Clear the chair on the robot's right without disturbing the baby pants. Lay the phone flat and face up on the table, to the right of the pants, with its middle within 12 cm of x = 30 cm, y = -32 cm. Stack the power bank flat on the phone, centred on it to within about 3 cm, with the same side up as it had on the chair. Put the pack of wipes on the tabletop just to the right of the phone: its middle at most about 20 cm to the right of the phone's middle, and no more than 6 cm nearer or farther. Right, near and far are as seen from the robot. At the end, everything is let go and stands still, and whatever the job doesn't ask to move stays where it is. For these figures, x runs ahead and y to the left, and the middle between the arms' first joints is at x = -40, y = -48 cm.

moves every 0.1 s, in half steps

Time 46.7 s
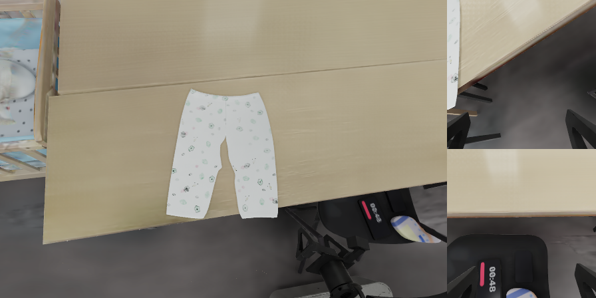C571 R696677276487561578599500516089e744667135 L576680256489561578588542479089e589671108

R498498502500494498500
R494498501501490494500
R491496503502482488500
R489494504502474486500e602460550
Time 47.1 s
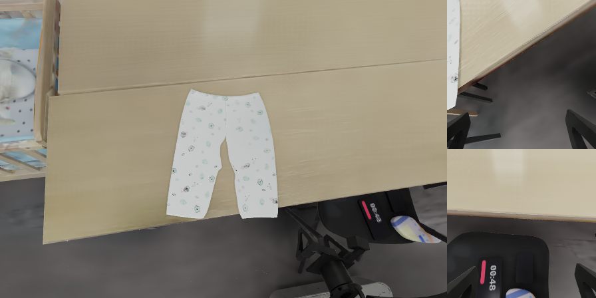C571 R694677276483561578597498522089e748666137 L576680256489561578588542479089e589671108

R489494506505470483500e625446566
R490492511507464479500e632432575
R486494510510458477500e633422581
R484496510510454477500e628414586
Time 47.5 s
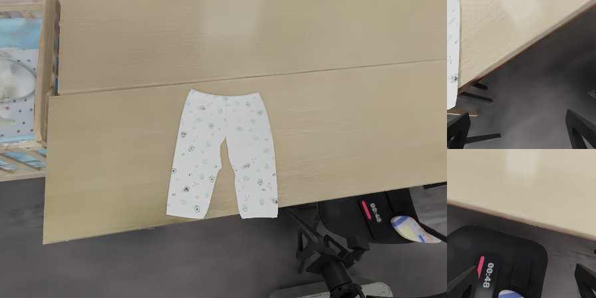C571 R690676277474560576591488541089e767657148 L576680256489561578588542479089e589671108

R487498508512452476500e624406590
R487500508514450474500e616402591
R487504508516448474500e606400589
R489506508518448474500e592402585
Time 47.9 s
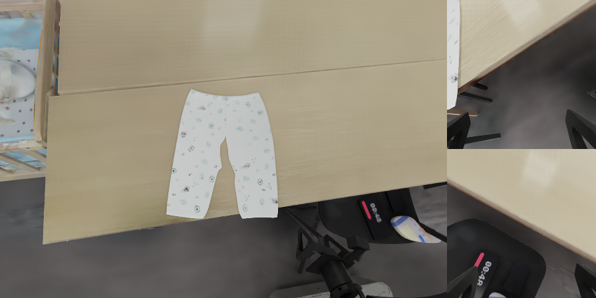C571 R687676277463558572577476559089e782646159 L576680256489561578588542479089e589671108

R491508507518450474500e577410577
R493510507520452477500e563420566
R495510507519456479500e546434554
R501510508517462482500
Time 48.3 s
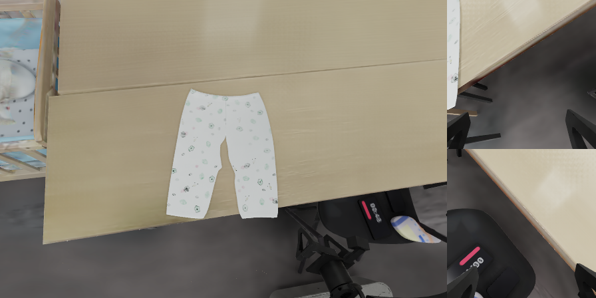C571 R684678277449556565551459576089e792633170 L576680256489561578588542479089e589671108

R497510506516466486500
R494514501516468488500
R494520499516468490500
R494520499516466490500
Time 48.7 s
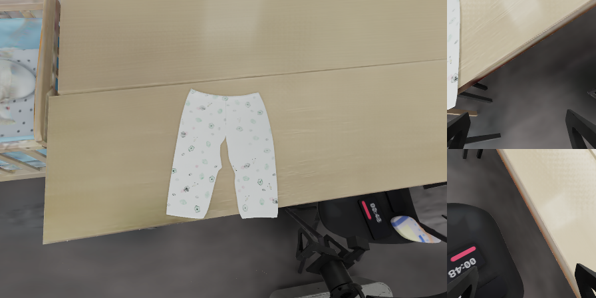C571 R681681277438553558529447580089e794628175 L576680256489561578588542479089e589671108

R496522499518466491500
R498522502518468491500
R496526497516468490500
R495528495515468492500
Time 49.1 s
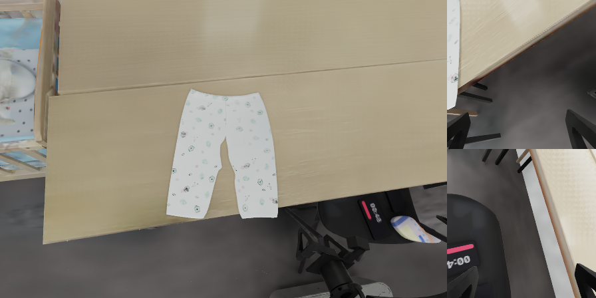C571 R680686277428550548506436577089e794628179 L576680256489561578588542479089e589671108

R494526497515466492500
R496530497515466492500
R494528497515466492500
R493530495513468492500
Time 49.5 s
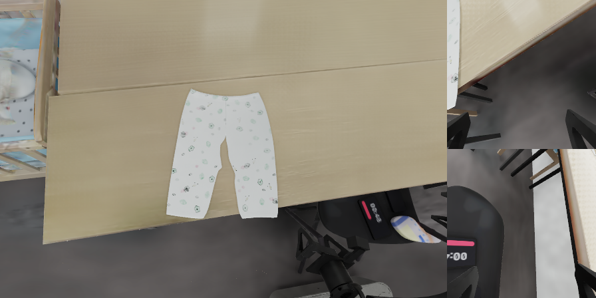C571 R679692275421550535485428568089e793629182 L576680256489561578588542479089e589671108

R491532495514468490500
R491532495514466490500
R491534495514466490500
R492534497514468488500
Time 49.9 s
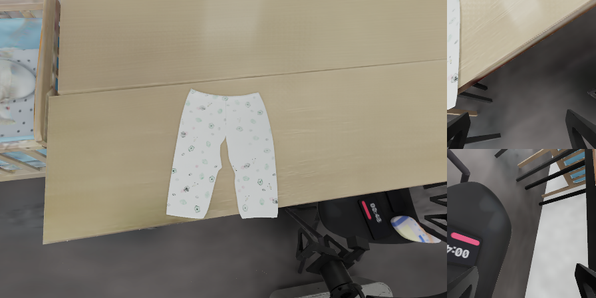C571 R677698274418553520464424554089e789632186 L576680256489561578588542479089e589671108

R493534495512468486500
R493534495512466486500
R492534497512468486500
R492536497513470484500
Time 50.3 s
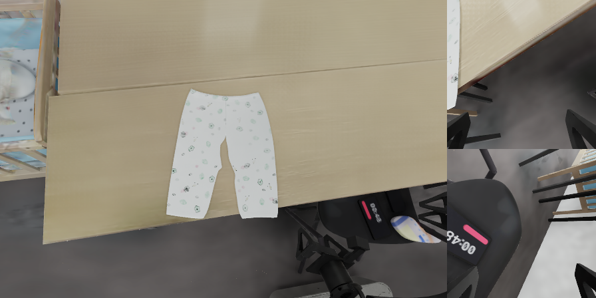C571 R675706273421560507445424536089e785636191 L576680256489561578588542479089e589671108

R493536495513470482500
R493536495513470482500
R494534497513470480500
R494534497512470477500
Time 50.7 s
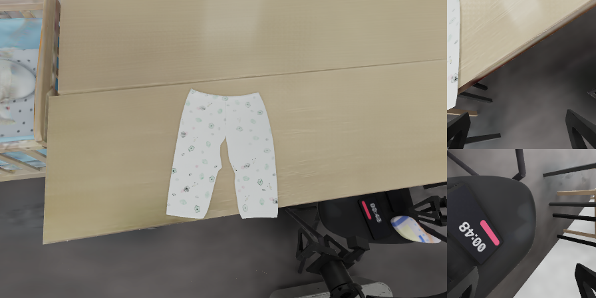C571 R674713271430571496429431516089e780639196 L576680256489561578588542479089e589671108

R492534499512472477500e481498542
R492534501512474477500e483494544
R497530506514474474500
R498526512514478472500
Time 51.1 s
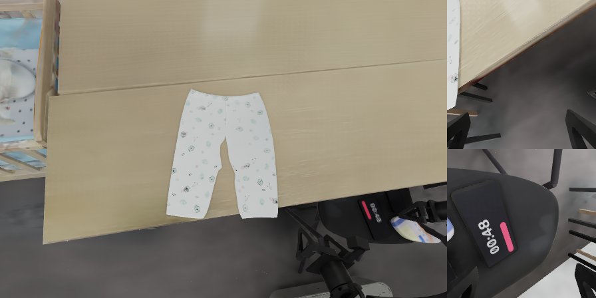C571 R674721271445583492417445496089e776639203 L576680256489561578588542479089e589671108

R493530505512480472500
R492538497511478469500e475496545
R490538497509480469500e472492550
R497534510511482465500
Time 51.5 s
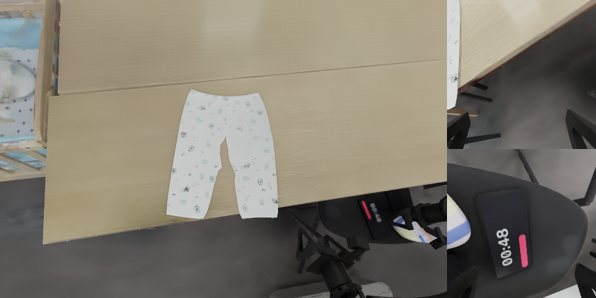C571 R673730268467594490408466481089e770640210 L576680256489561578588542479089e589671108

R492526525515486466500
R486530514513488468500
R484546496509490469500e451508541
R481552491507492471500e449508543
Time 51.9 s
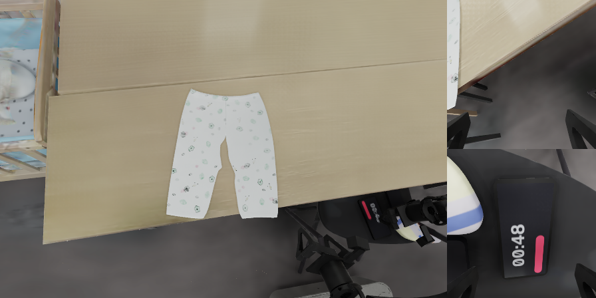C571 R672738269491599496405490471089e762643217 L576680256489561578588542479089e589671108

R483544504506496477500
R477532517506500487500
R487520506503500492500
R499512496e493498509
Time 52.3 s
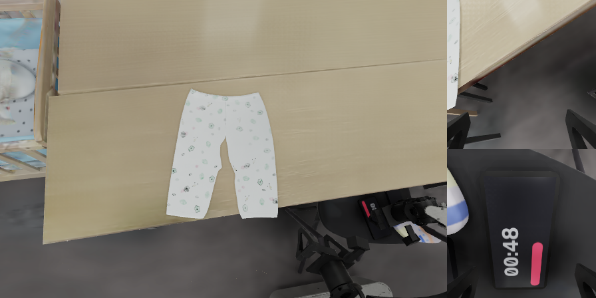C571 R668743271499600499404499470089e754645221 L576680256489561578588542479089e589671108

R507506497e501492508
R508500503
R507498507
R508502503
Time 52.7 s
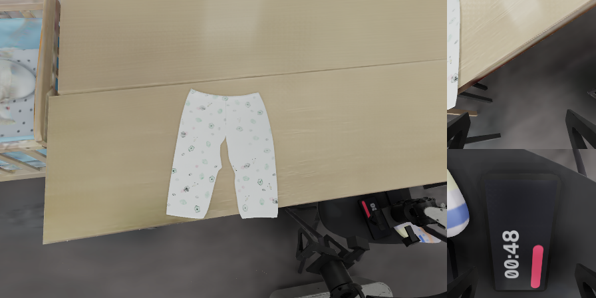C571 R668743271500600499405499470089e754644222 L576680256489561578588542479089e589671108

R505504497
R503504496
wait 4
R502512500498502500500
R502520500496504499500
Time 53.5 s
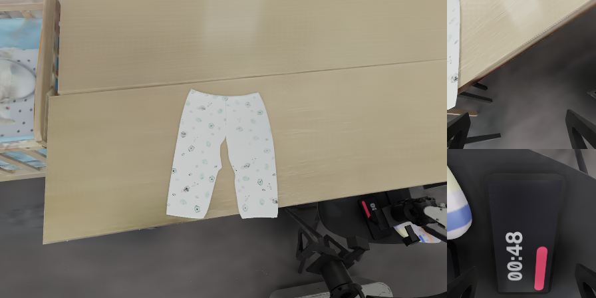C571 R670744272501600498404500472089e754644222 L576680256489561578588542479089e589671108

R502522500496506499500
R497520495496504501500e490494515
R493518495e491492519
R497512504496502499500
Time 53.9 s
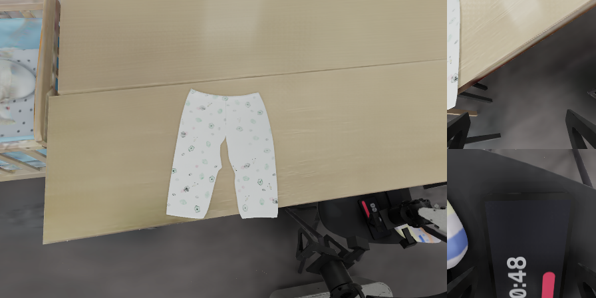C571 R671750269501600494403499474089e752644223 L576680256489561578588542479089e589671108

R495504517
R496506512500504500500
R496506501
R494502499e496490514
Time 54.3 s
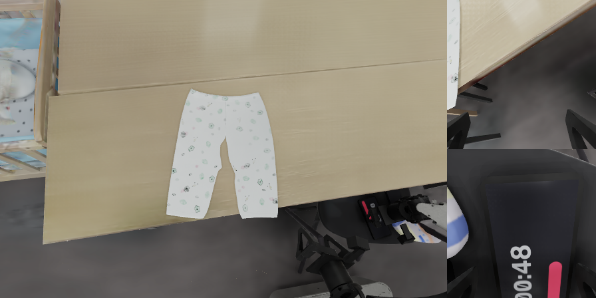C571 R671750272501600495403500476089e751644224 L576680256489561578588542479089e589671108

R494500499e498490514
R495494507
R494492513
R497494508
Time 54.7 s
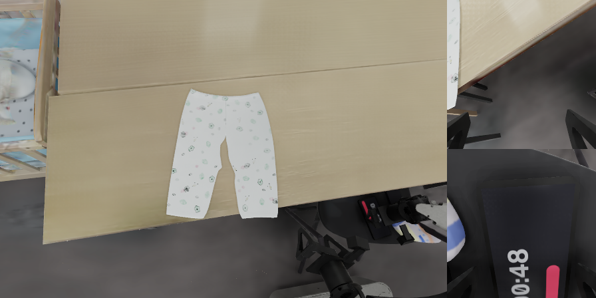C571 R670751271501600494403499477089e751643225 L576680256489561578588542479089e589671108

hold
hold
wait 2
R494502499498498500500
R490502497498496500500
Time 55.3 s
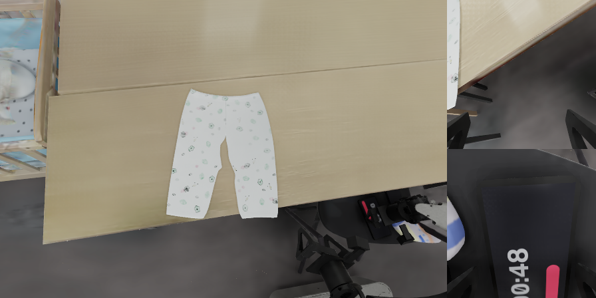C571 R670751271501600494403500476089e750643226 L576680256489561578588542479089e589671108

R492508497
R496512499496498499500
R502516500e488494514
R500516500e488494514
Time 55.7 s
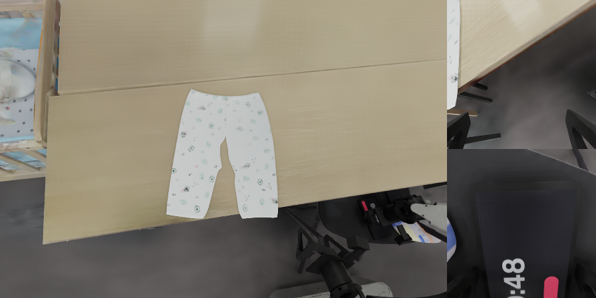C571 R670754270502600492403500474089e748643227 L576680256489561578588542479089e589671108

R497506506498500500500
R497504506
hold
hold
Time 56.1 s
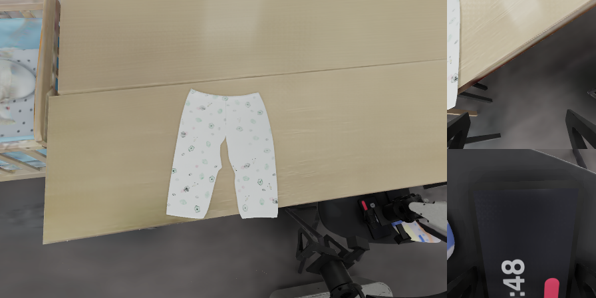C571 R669754271502600491403500474089e747643228 L576680256489561578588542479089e589671108

hold
R498500500502502502471
R498500500502502500471
R497504495500502502484
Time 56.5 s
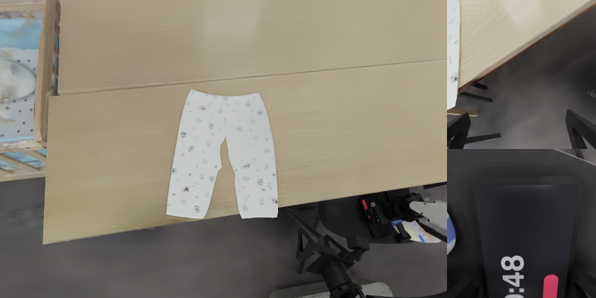C571 R669754272502600492403500475076e748643228 L576680256489561578588542479089e589671108

R499502496500500500485
R499502496500500500485
R499502496500500502486
R499488496
R499472494
R492448487506500501490
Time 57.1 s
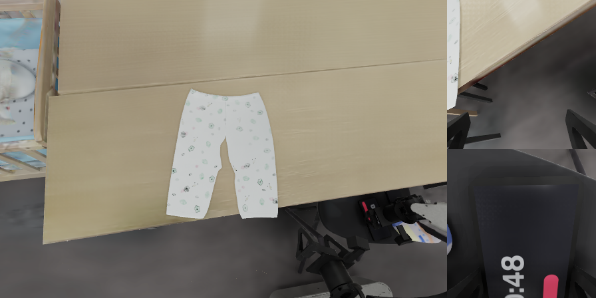C571 R668751269501600492403499474076e749642228 L576680256489561578588542479089e589671108

R488430486510502500490
R476410482508504501490
R465400480508504503490
R456392483508502503490
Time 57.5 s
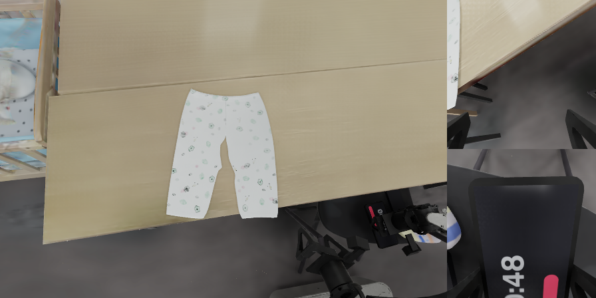C571 R664738264501600496403500477076e755639227 L576680256489561578588542479089e589671108

R458390485506502503490
R458390485504504503490
R458390485
R459392488504502501490
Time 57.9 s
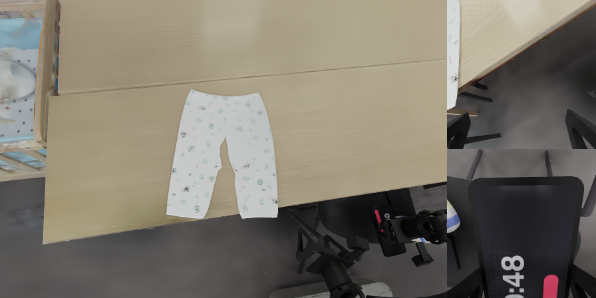C571 R654715258499600497402499480076e755635230 L576680256489561578588542479089e589671108

R461392490
R454390495
R449388500506500501490
R442390511506500501490
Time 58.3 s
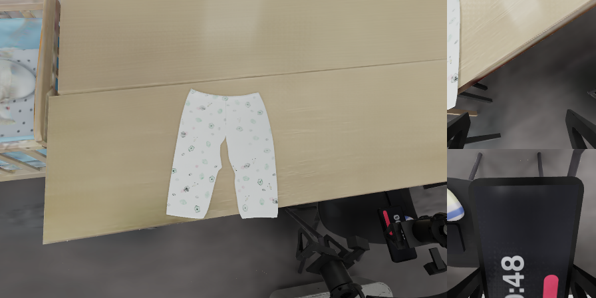C571 R646695256500600498402500482076e752631236 L576680256489561578588542479089e589671108

R440394519
R433406542504502501490e441450566
R430416558e434438573
R425432582502502498490e422436573
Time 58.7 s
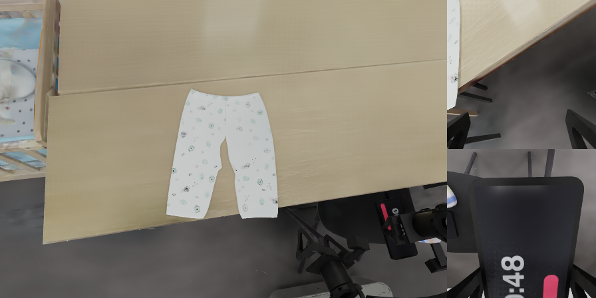C571 R634680261500600497401499483076e741625246 L576680256489561578588542479089e589671108

R420442601502504498490
R425460604502504498490
R431478597498502500490e418452546
R437490594496502499490e419446542
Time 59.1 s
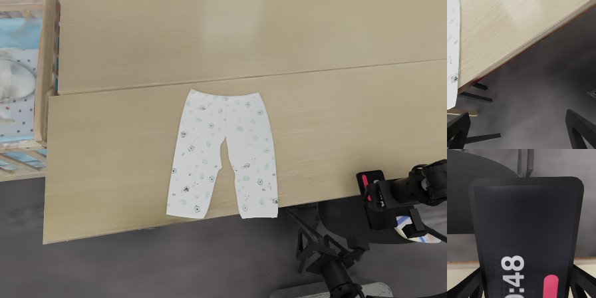C571 R620676279500600494401499486076e724617255 L576680256489561578588542479089e589671108

R437484606498504498490
R434476613502504498490
R434484603498502500490
R442500586496502499490e405466516
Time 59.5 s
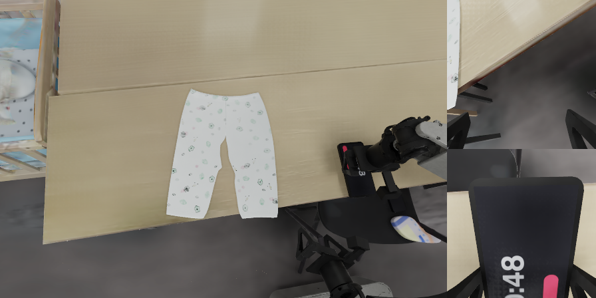C571 R610675299501600493401500489076e708612259 L576680256489561578588542479089e589671108

R443506578496504501490e403466509
R464506565
R473510546
R485508518
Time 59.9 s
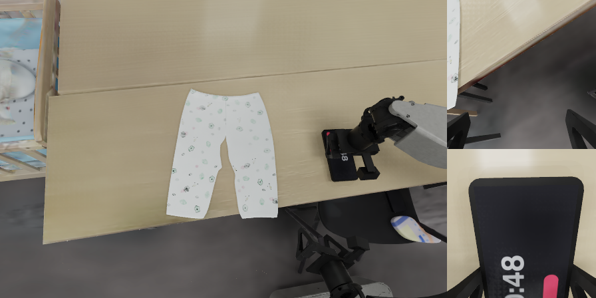C571 R600679311499600491400499491076e693609260 L576680256489561578588542479089e589671108

R499502508
R504496503
R506494503
R504494503
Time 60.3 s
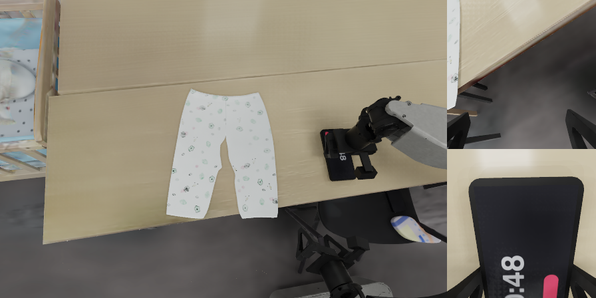C571 R600680311500600491400499491076e692609260 L576680256489561578588542479089e589671108

R503494505
R501496504
R501496504
R500496502
hold
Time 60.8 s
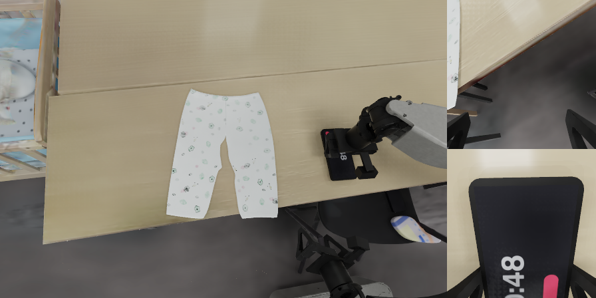C571 R600679311500600491400499491076e692609260 L576680256489561578588542479089e589671108

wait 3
R500506500
R500512500
R500514500
R500518498
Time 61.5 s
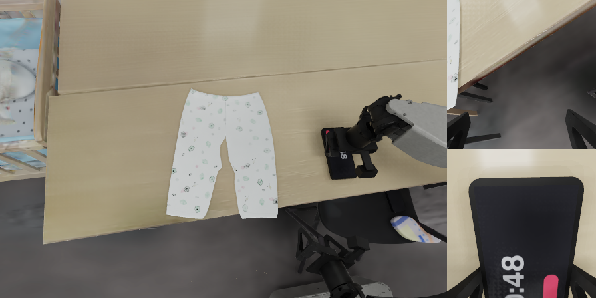C571 R601680312500600492400499491076e692609260 L576680256489561578588542479089e589671108

R501522496
R497524493
R495524491
R497518491
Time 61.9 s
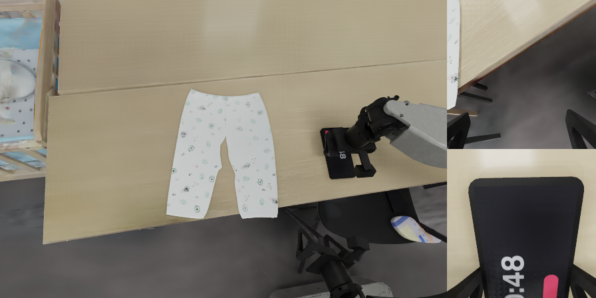C571 R601682313500600492400500491076e691610259 L576680256489561578588542479089e589671108

R500500500
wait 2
R500506498
R500506498
R500506498
R500504498
hold
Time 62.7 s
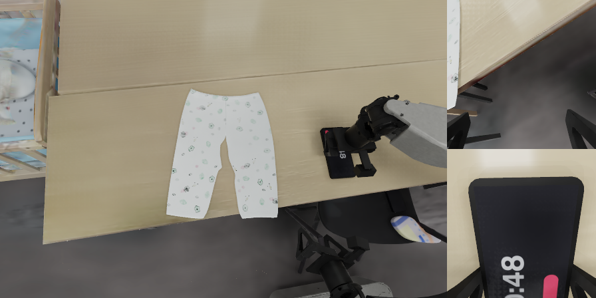C571 R601682313500600492400499491076e691610259 L576680256489561578588542479089e589671108

R500502498502500498514
R500502498502500498514
R500500500500500500511
hold
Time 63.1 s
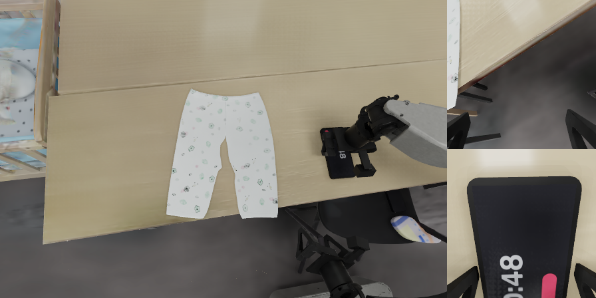C571 R601682313500600492400499491088e691610259 L576680256489561578588542479089e589671108

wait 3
R500486498
R502470498
R515456480500510502500
R529444468499518504500
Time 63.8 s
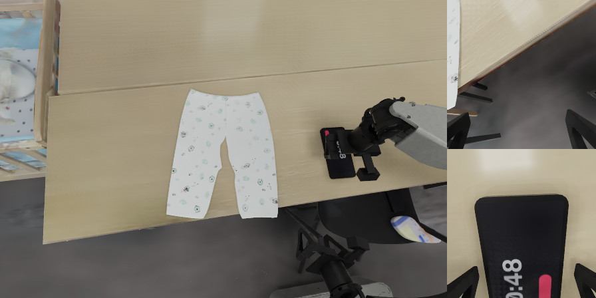C571 R602677308499600491400499494088e696609260 L576680256489561578588542479089e589671108

R554460452497526504500
R570482440497534504500
R579498433495536505500e622496494
R581512423493534505500e619500488
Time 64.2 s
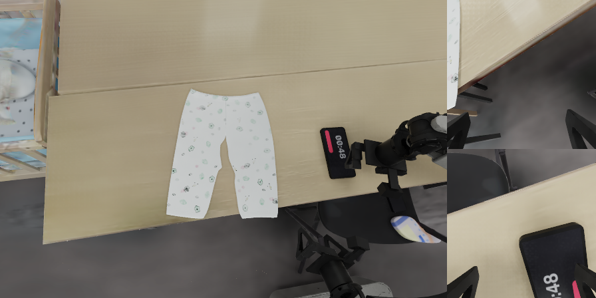C571 R613672296494599489402496518088e716608260 L576680256489561578588542479089e589671108

R580510429495534503500
R574504437497536504500
R574512439497536504500
R577520435495536503500
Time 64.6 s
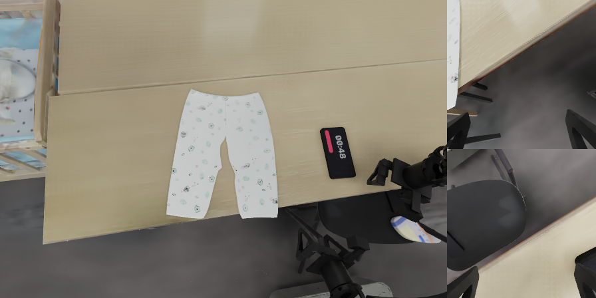C571 R627673283488599490410494542088e736610255 L576680256489561578588542479089e589671108

R578526439493536503500
R578530443493536503500
R574532451494536501500
R574536453494538501500
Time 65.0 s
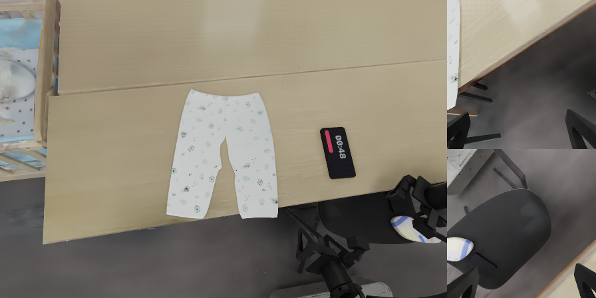C571 R641679272484598490424494565088e753614246 L576680256489561578588542479089e589671108

R573542461494538501500
R574550463492536499500
R573556471492536499500
R570560476492538499500
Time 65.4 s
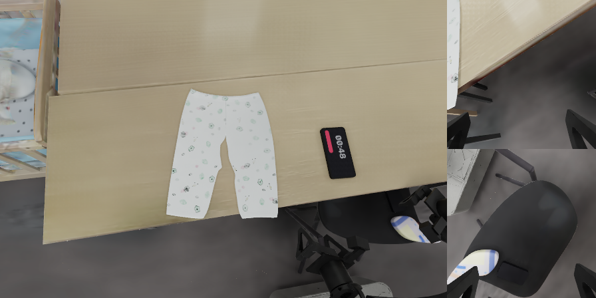C571 R655688267481598491443497582088e766618235 L576680256489561578588542479089e589671108

R570564480492538499500
R569570482490536497500
R569572486490536497500
R566574490492538497500
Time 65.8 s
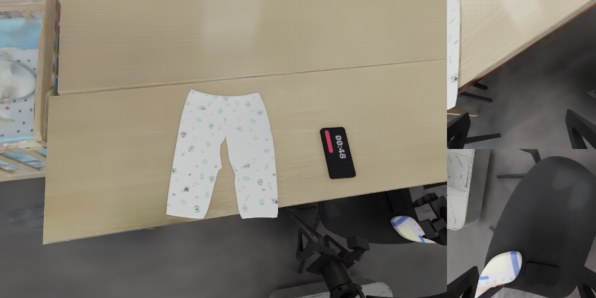C571 R665699264479597490463501593088e773622226 L576680256489561578588542479089e589671108

R566576492492538497500
R566578490488536496500
R564578492488536496500
R564576494491536495500
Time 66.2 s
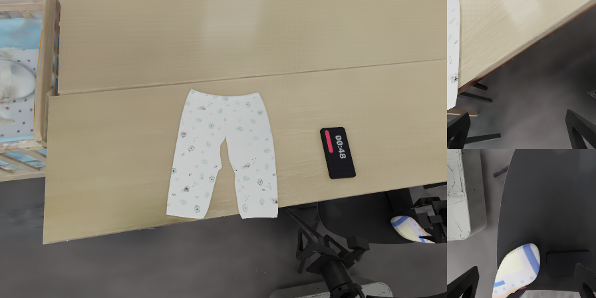C571 R678715264478597491492507599088e778627216 L576680256489561578588542479089e589671108

R564574492491536495500
R564574490491536495500
R562568489491536495500
R560564489491536495500
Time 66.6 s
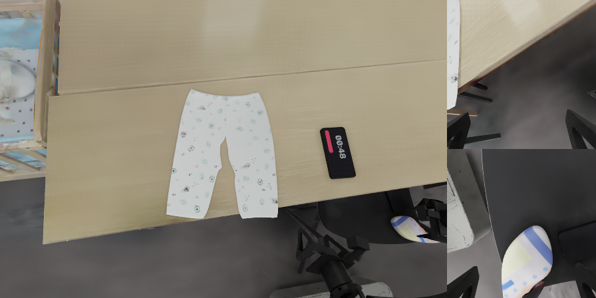C571 R690728265478597491518513597088e780631208 L576680256489561578588542479089e589671108

R548556491493528495500
R537552494497522493500
R521542495499514496500
R509534495498508498500
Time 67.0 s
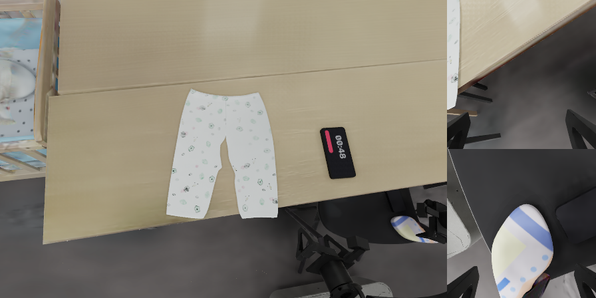C571 R698737264481598493532513594088e780634204 L576680256489561578588542479089e589671108

R500524498
R500518500
R500508502
hold
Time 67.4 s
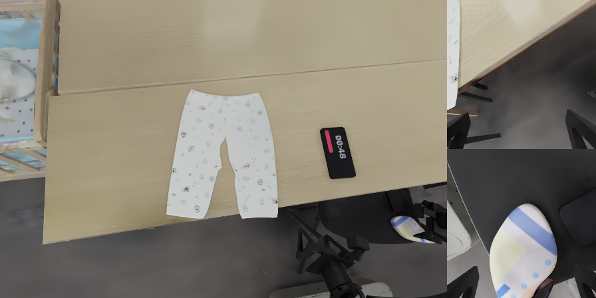C571 R698739264481598492534514593088e779636204 L576680256489561578588542479089e589671108

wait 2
R497514491500506498500
R494528485501510496500
R497536479499508496500
R499536482497502495500
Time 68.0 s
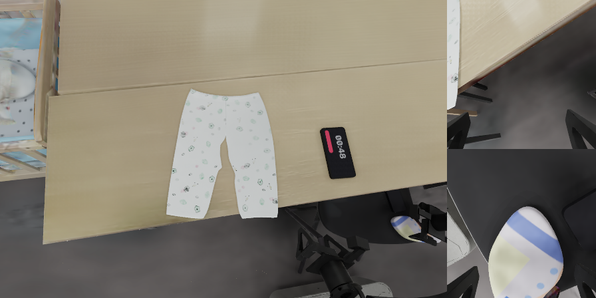C571 R697744262482598494538513592088e777638202 L576680256489561578588542479089e589671108

R503528492
R504518503499500496500e491498517
R503514505e493496519
R502508510
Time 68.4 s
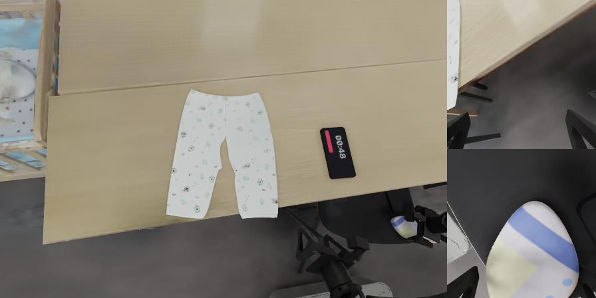C571 R698749261485599493538513592089e776639204 L576680256489561578588542479089e589671108

R501508508498502498500
R501512504
R498510502
R497504504
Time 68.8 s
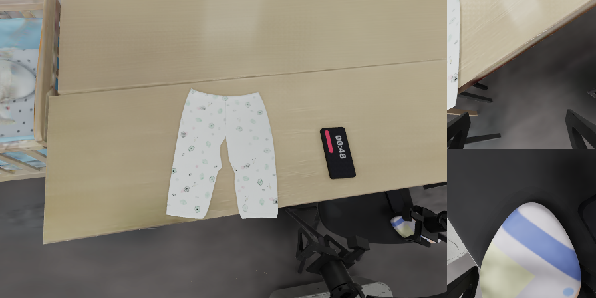C571 R698751261486599491539513591089e774640204 L576680256489561578588542479089e589671108

R499500504e500494510
R499498504e500492510
R500494510
R499494508
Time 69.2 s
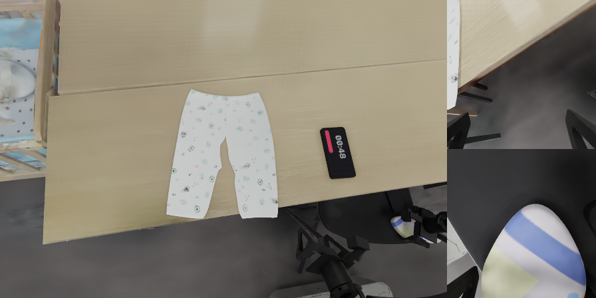C571 R698752261486599491539514591089e774640205 L576680256489561578588542479089e589671108

R499496506
hold
hold
hold
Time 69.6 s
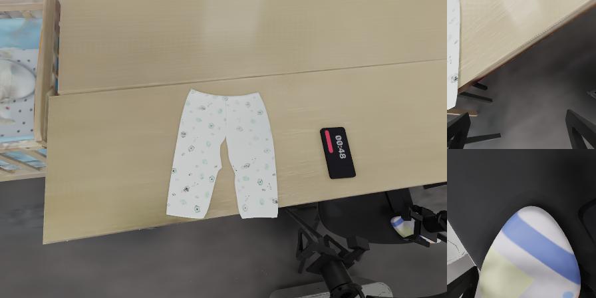C571 R698751261486599492539513591089e774640205 L576680256489561578588542479089e589671108

hold
hold
hold
R500500500500500500468
R502500500500500500468
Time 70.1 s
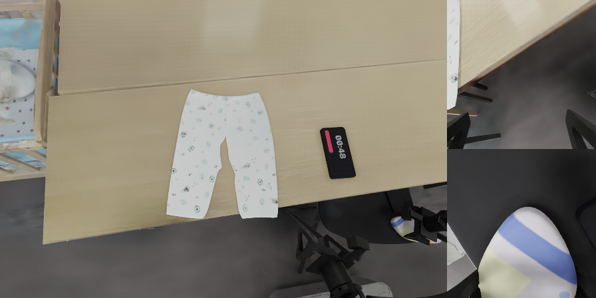C571 R698751262486599492539513591076e774640206 L576680256489561578588542479089e589671108

R500500498500500500482
R500500500500500500483
R502500500500500500483
R502500500500500500483
R495488493499500504490
R488476488499500506490
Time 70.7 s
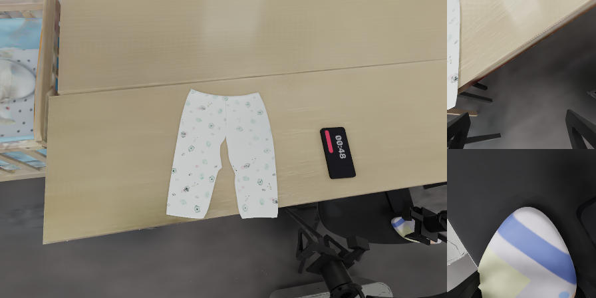C571 R697750261485599492539514591074e775639205 L576680256489561578588542479089e589671108

R477468478498500516490
R469464475498500524490
R464466470499500532490
R464468468498500536490
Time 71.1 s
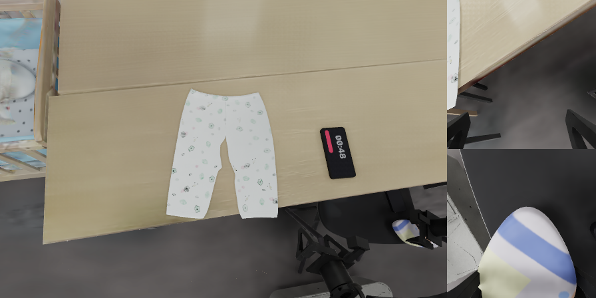C571 R691744258470595491536520591074e779637202 L576680256489561578588542479089e589671108

R460462474500498536490e525480484
R455454479502496537490e522482487
R452426497504492529490
R450402507505490521490
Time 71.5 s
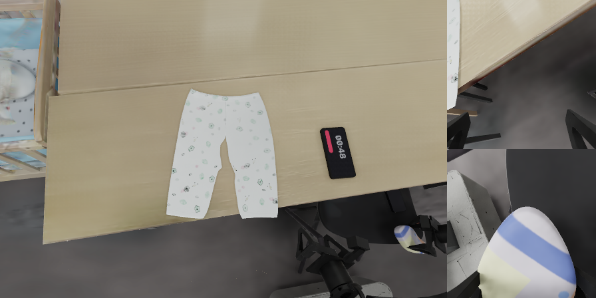C571 R682733253447584489527528592074e784633199 L576680256489561578588542479089e589671108

R453386513504488511490
R458382520506488501490
R464382527507488497490
R462380526506484499490
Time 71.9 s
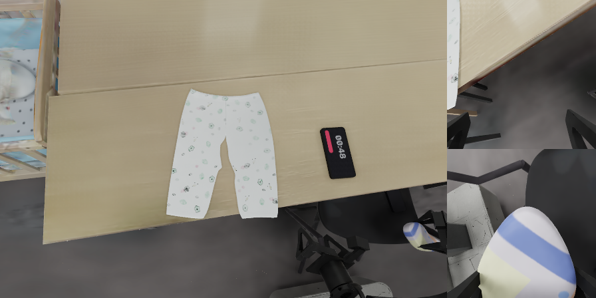C571 R675711255448584486518527595074e786627204 L576680256489561578588542479089e589671108

R461382528504484501490
R458384534506484503490
R453386541508482503490
R451390543506480503490
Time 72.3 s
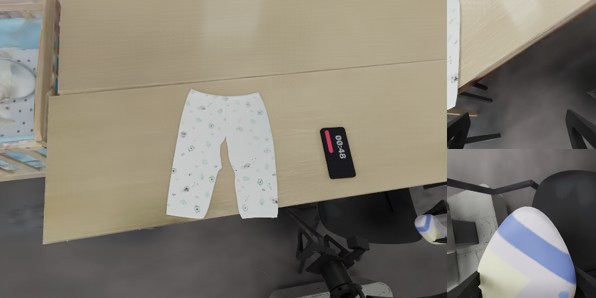C571 R668690260450585481507526596074e784622212 L576680256489561578588542479089e589671108

R441394554506480503490
R434400559506480503490
R430412572508482499490
R429422582509482495490
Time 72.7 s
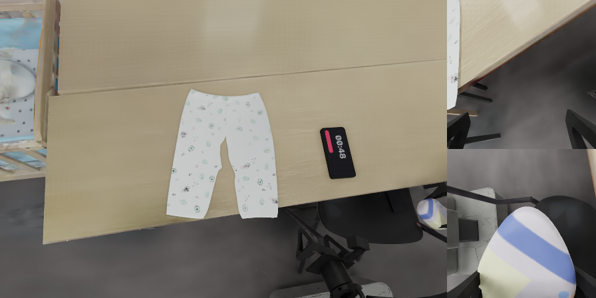C571 R658674270454585476494524597074e775619226 L576680256489561578588542479089e589671108

R429438596510484489490e413462606
R427448606510482485490e402452610
R429464621511482479490e385446614
R423470636514482476490e367440615
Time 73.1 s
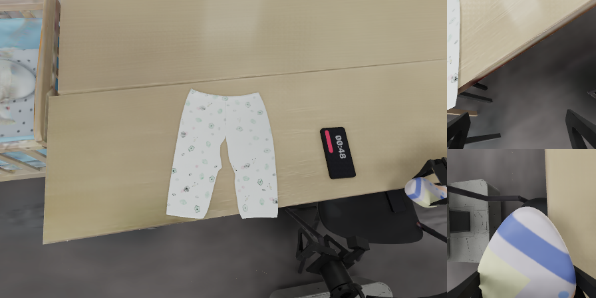C571 R650670282462589475488522597074e763614240 L576680256489561578588542479089e589671108

R421480648516482472490e353436613
R423486648517484470490e343436603
R425500646517484468490e336440590
R429510645517484468490e326450577
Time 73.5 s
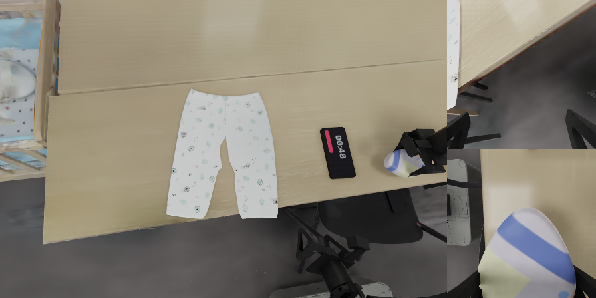C571 R641671304480596479483518597074e741606255 L576680256489561578588542479089e589671108

R438524626517486470490e340468556
R445536611514488474490e350486540
R458536575511492483490e389500521
R469534542505494491490e428512509
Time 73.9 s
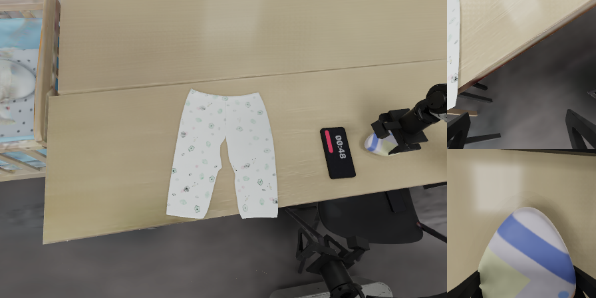C571 R634678320494599485479513597074e722604261 L576680256489561578588542479089e589671108

R480516509
R491502495
hold
R499496504
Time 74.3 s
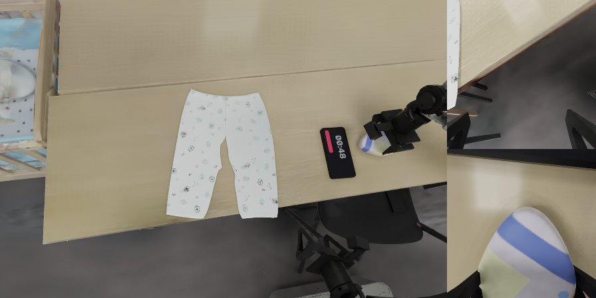C571 R632679320494599485478514597074e718605261 L576680256489561578588542479089e589671108

R500496502
R500496502
hold
hold
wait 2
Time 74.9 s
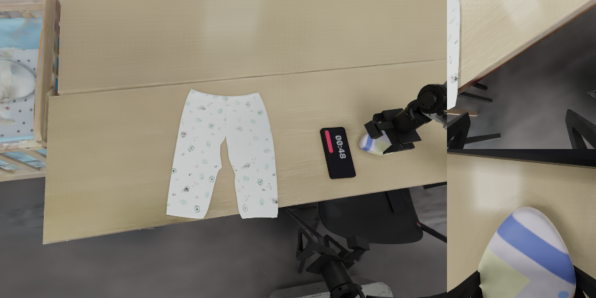C571 R632679320494599485478514597074e718605261 L576680256489561578588542479089e589671108

R498500502502500500517
R498500500502500500517
R500500500500500500513
R502504498
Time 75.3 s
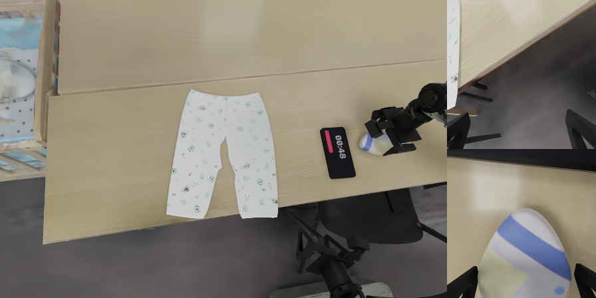C571 R632678321493599486478513597089e718605261 L576680256489561578588542479089e589671108

R502504498
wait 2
R502488498
R502472498
R513454480504492499500
R524444465510484500500
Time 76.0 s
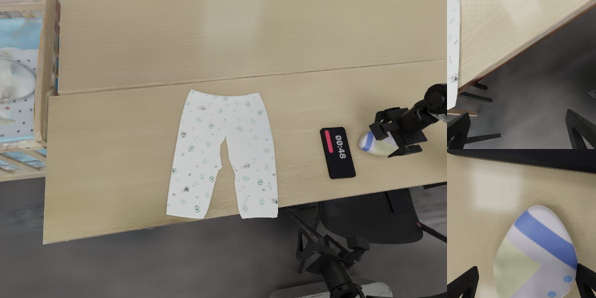C571 R633673317494599487474512596089e723602261 L576680256489561578588542479089e589671108

R541458442512476500500
R556480428514472498500
R561498416514470498500
R560508412514468498500e595514462
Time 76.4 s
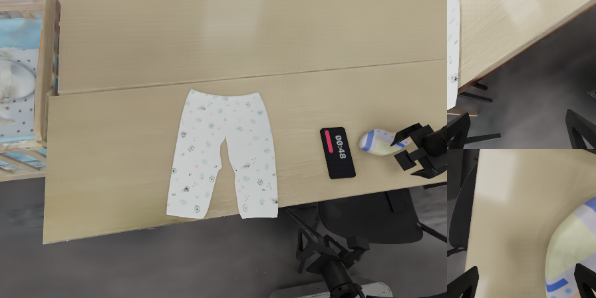C571 R642668303497600497455502589089e740598258 L576680256489561578588542479089e589671108

R560508414514468500500e590520457
R558518410510468500500
R564530411509468497500
R561530418510468500500e579522447
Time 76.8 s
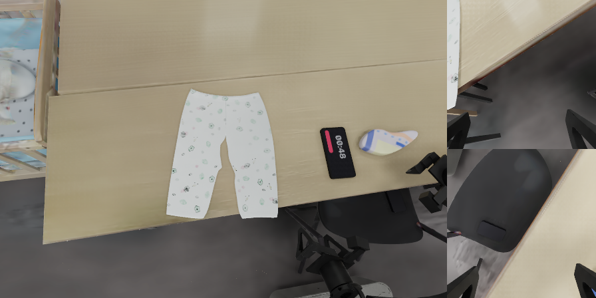C571 R653672286498600506435494576089e756600250 L576680256489561578588542479089e589671108

R562538429510468500500e574530442
R565554431509468497500
R566572441507466495500
R561572461507466495500e551536443
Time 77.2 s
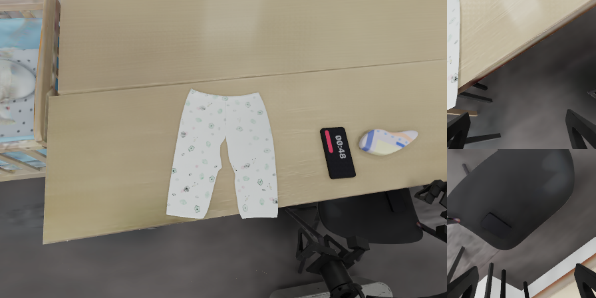C571 R665682275497599513418491557089e769605240 L576680256489561578588542479089e589671108

R555578484507468495500e539548445
R558596489507466495500e535548445
R560614489501466492500
R559610497502470490500
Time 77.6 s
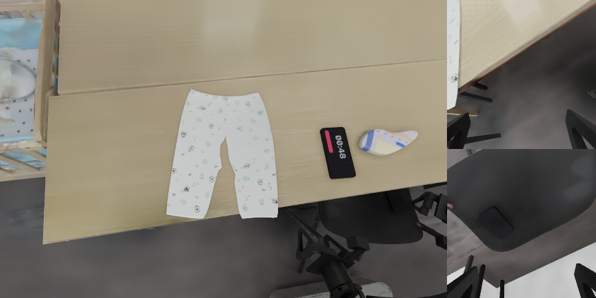C571 R676701274497598517407491535089e774612231 L576680256489561578588542479089e589671108

R549594522505470491500e507542467
R540584532507470493500e501548466
R544602529503466494500e497550469
R555620512498466490500
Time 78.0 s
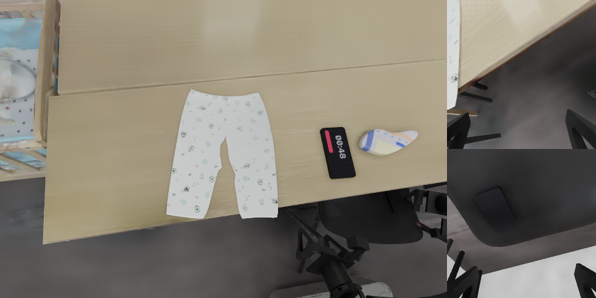C571 R684717282497597522401494511089e774619227 L576680256489561578588542479089e589671108

R550610516500470490500
R542592533503470492500e484538485
R530580539503470496500e480544485
R530590527501472496500
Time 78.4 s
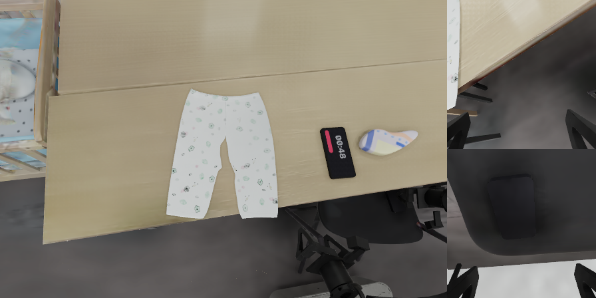C571 R692734291496597525401498489089e772625225 L576680256489561578588542479089e589671108

R524586504499478496500
R505562505500484500500
R493524509502492502500e487526490
R493504507e494518489
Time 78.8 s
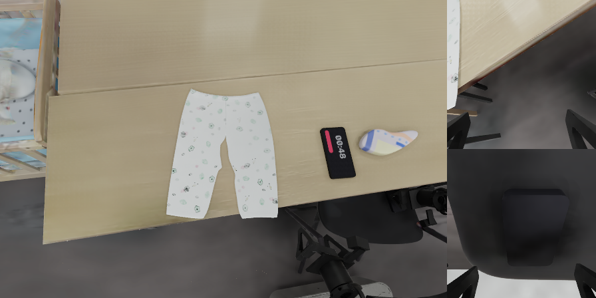C571 R694744293494596526402499480089e768630224 L576680256489561578588542479089e589671108

R497506493
R500512484
R500506490
R499502496
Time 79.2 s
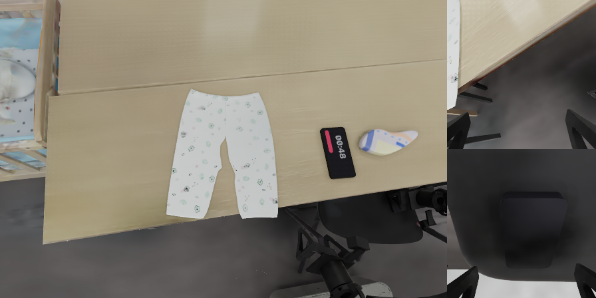C571 R694745292494597525402499479089e768631224 L576680256489561578588542479089e589671108

hold
hold
R497514491494506499493
R494524487492508499493
R490528484494508499500
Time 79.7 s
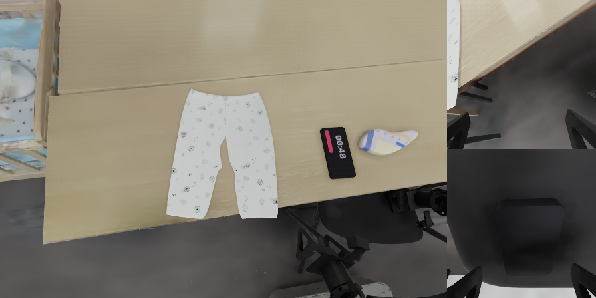C571 R694747290495598522401499483082e767632224 L576680256489561578588542479089e589671108

R490518488496504499500
R497516493
R500514502498500500500e489518492
R502516502496500499500e489518492
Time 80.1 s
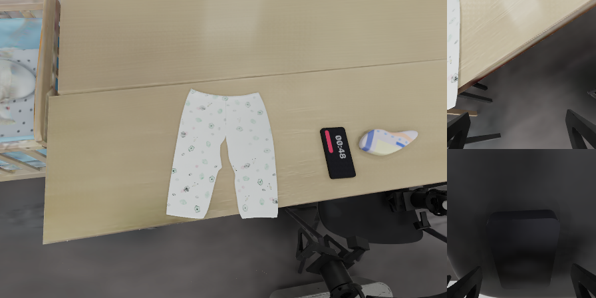C571 R693750290496598520401499485082e765634223 L576680256489561578588542479089e589671108

R499520494
R497522491496500499500
R497518495
R498510500
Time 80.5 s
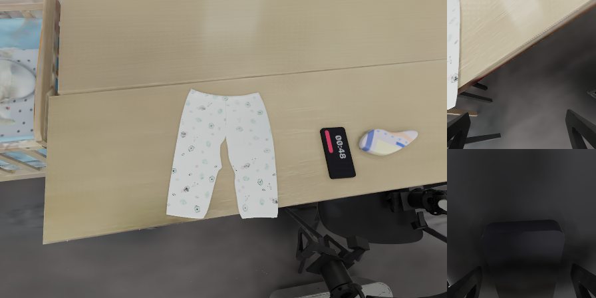C571 R693753289496598518401499485082e763637223 L576680256489561578588542479089e589671108

hold
hold
hold
R500502500498500500460
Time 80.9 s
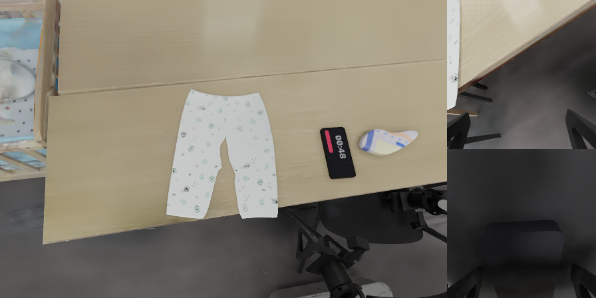C571 R694754290497598518401500485074e763637223 L576680256489561578588542479089e589671108

R500500500498500500460
R490500497500500502473
R492500497500498502486
R494500497500498502486
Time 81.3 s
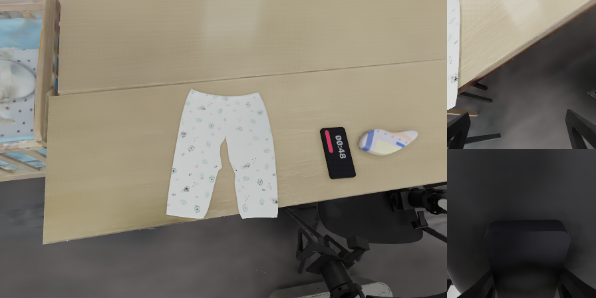C571 R694754290498598518401500485054e763637223 L576680256489561578588542479089e589671108

R494500497500500502486
R492484497
R490468497
R479444493502500500490
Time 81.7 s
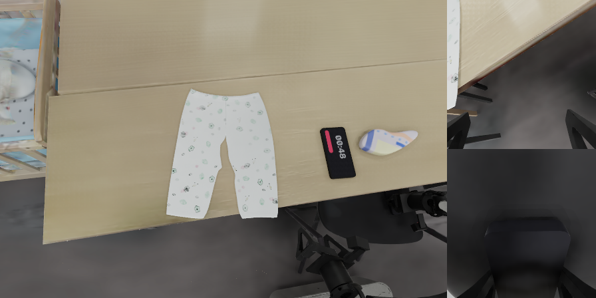C571 R691752287495599516401498485054e763636223 L576680256489561578588542479089e589671108

R479426493506502499490
R463406488508504501490
R458398481506506501490
R450400470
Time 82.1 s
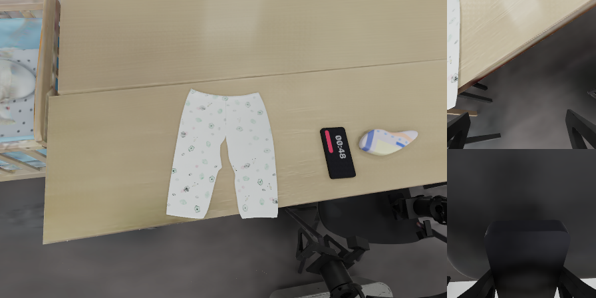C571 R682735280495598517401497487054e768632222 L576680256489561578588542479089e589671108

R446400469
R447398474506502499490
R445396477506502499490
R444396481506502501490
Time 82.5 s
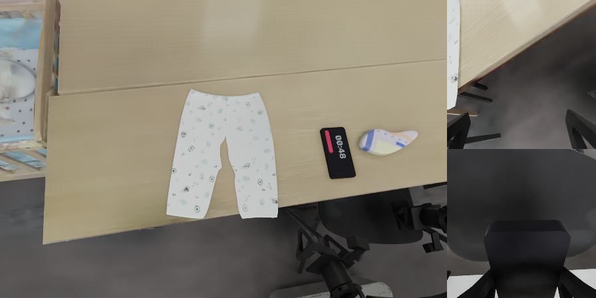C571 R670716271496598518401498488054e769630223 L576680256489561578588542479089e589671108

R444396485506502501490e486500514
R437394488e475504520
R433398486
R429402489504500499490
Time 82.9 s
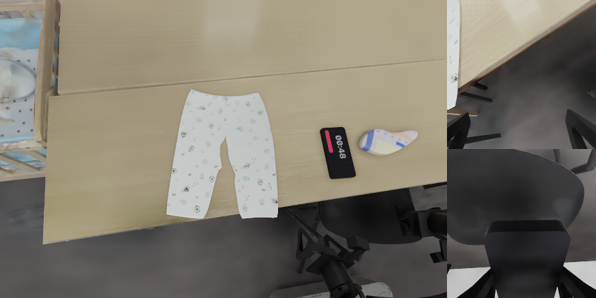C571 R658697266496598518401498489054e763631228 L576680256489561578588542479089e589671108

R427400503
R417402528506502501490
R411408539
R408426557504502499490
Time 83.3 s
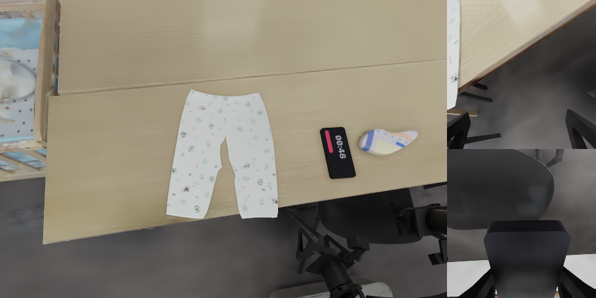C571 R641680269496598519401498489054e750630238 L576680256489561578588542479089e589671108

R410440571e405462577
R414454586502504498490e406450575
R414458600e402448570
R418462615505506497490
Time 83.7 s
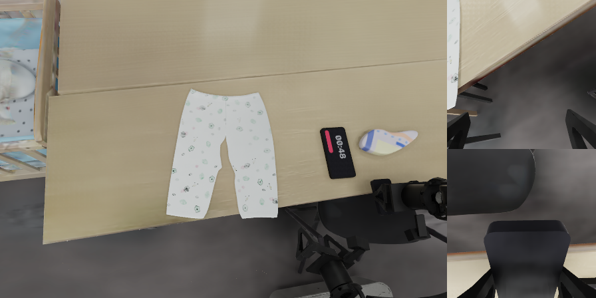C571 R627675281498598518400499491054e734625249 L576680256489561578588542479089e589671108

R419470605
R424484598500502498490
R426492598500504500490e406458534
R435498597e409458528
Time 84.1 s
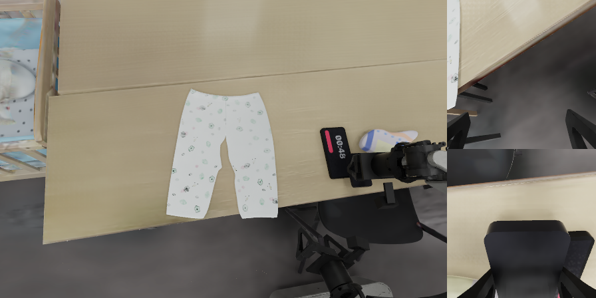C571 R611675299497599516400499493054e715620256 L576680256489561578588542479089e589671108

R442492600504504499490
R458504575
R473520546500504498490
R489512521
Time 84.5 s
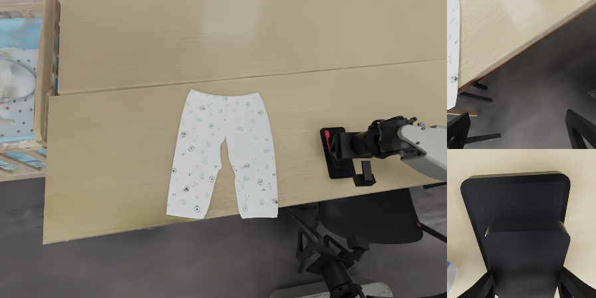C571 R600676313497599517400498494054e700616258 L576680256489561578588542479089e589671108

R504502515
R509496509
R509494509
R509494509
R511494510
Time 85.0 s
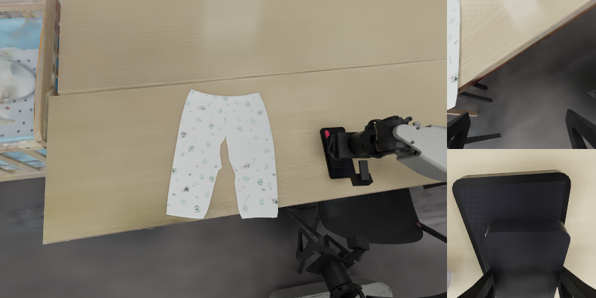C571 R600678313498599516400499495054e698616257 L576680256489561578588542479089e589671108

R507496507
R505498505
R503498505
R502498502
hold
R500504502
R500510502
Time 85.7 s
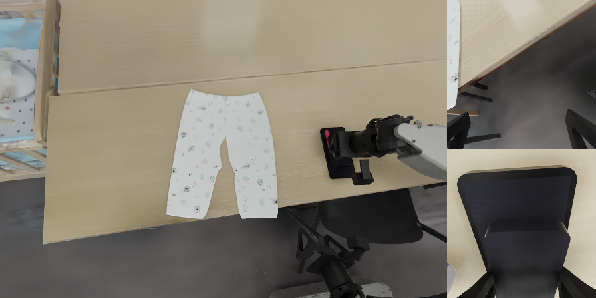C571 R601678314498599517400499495054e698616257 L576680256489561578588542479089e589671108

R500514500
R501518496
R499518496
R499520496
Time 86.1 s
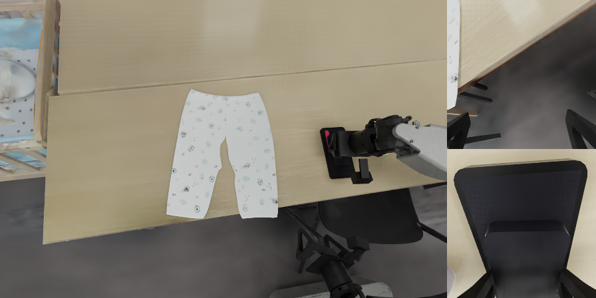C571 R601679315499598517400499495054e698617257 L576680256489561578588542479089e589671108

R501522496
R499518494
R499516492
R499516492
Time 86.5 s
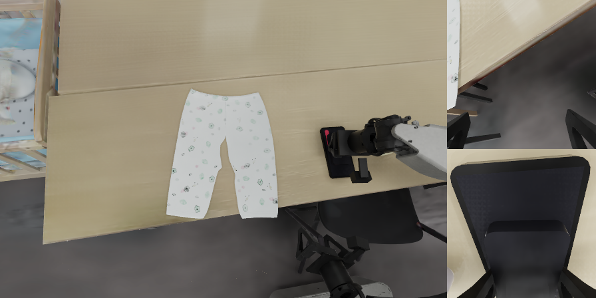C571 R601679316498598518400499495054e698617257 L576680256489561578588542479089e589671108

R500500500500500500490
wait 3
R498502498500500500528
R498502498500500500528
R500502498500500500521
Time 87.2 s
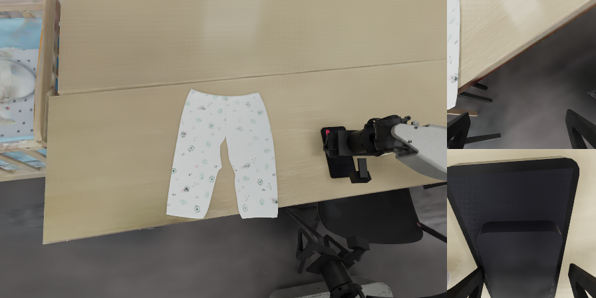C571 R600679316498598518400498495079e698617257 L576680256489561578588542479089e589671108

R502502498
R502502498
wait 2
R500486500
R500472500
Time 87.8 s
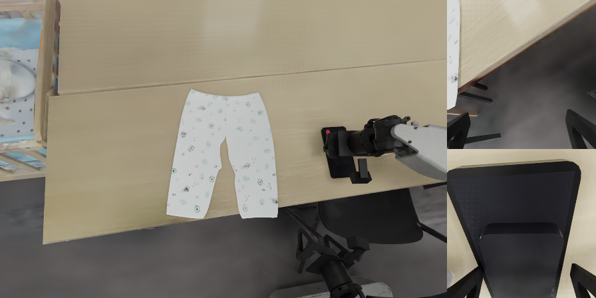C571 R601679315499598518400500495081e698616257 L576680256489561578588542479089e589671108

R500442500
R500418502
R507398497
R516398486
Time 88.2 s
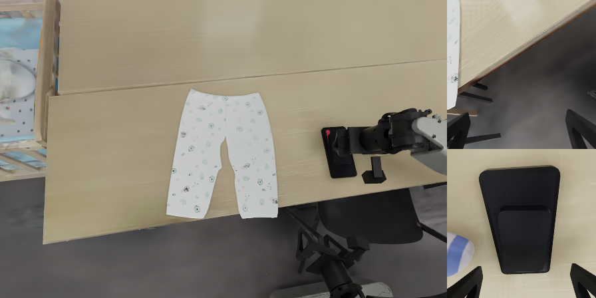C571 R602665312499599517400500495081e702612259 L576680256489561578588542479089e589671108

R522426477e544454519
R524452477e544456517
R518472491
R506480503
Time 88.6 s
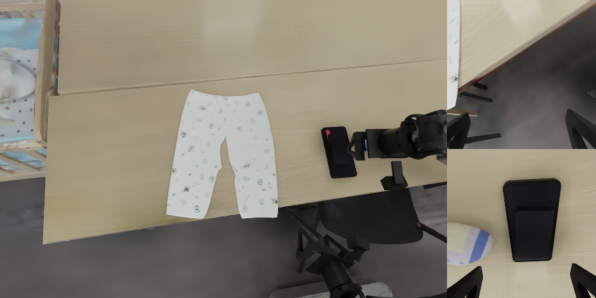C571 R606657308499598518400500495081e708606262 L576680256489561578588542479089e589671108

R501492506
R497494504
R498494502
R498494502
R498496502
R498496502
hold
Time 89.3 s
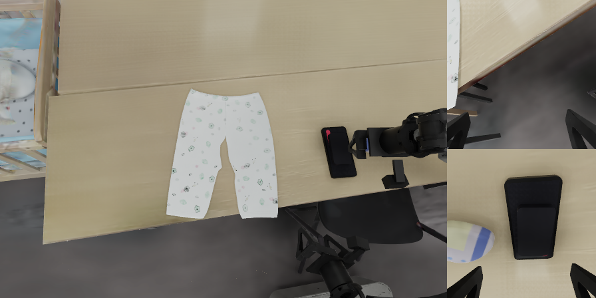C571 R606657308499598518400500495081e709606262 L576680256489561578588542479089e589671108

hold
hold
hold
hold
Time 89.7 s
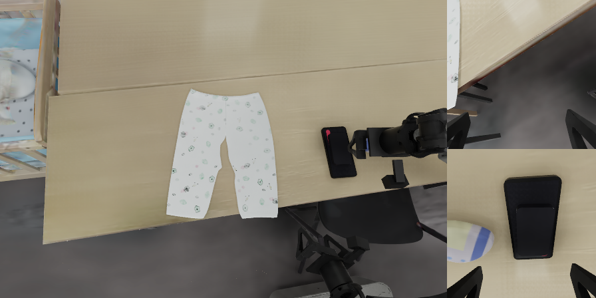C571 R606657308499598518400500495081e709606262 L576680256489561578588542479089e589671108

hold
hold
hold
hold
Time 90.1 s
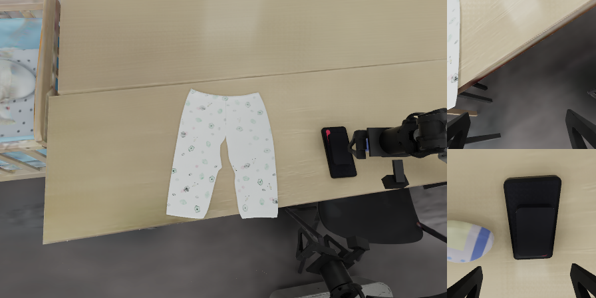C571 R606657308499598518400500495081e709606262 L576680256489561578588542479089e589671108

hold
hold
hold
hold
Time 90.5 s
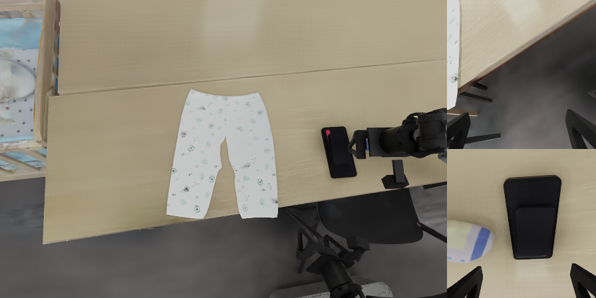C571 R606657308499598518400500495081e709606262 L576680256489561578588542479089e589671108

done
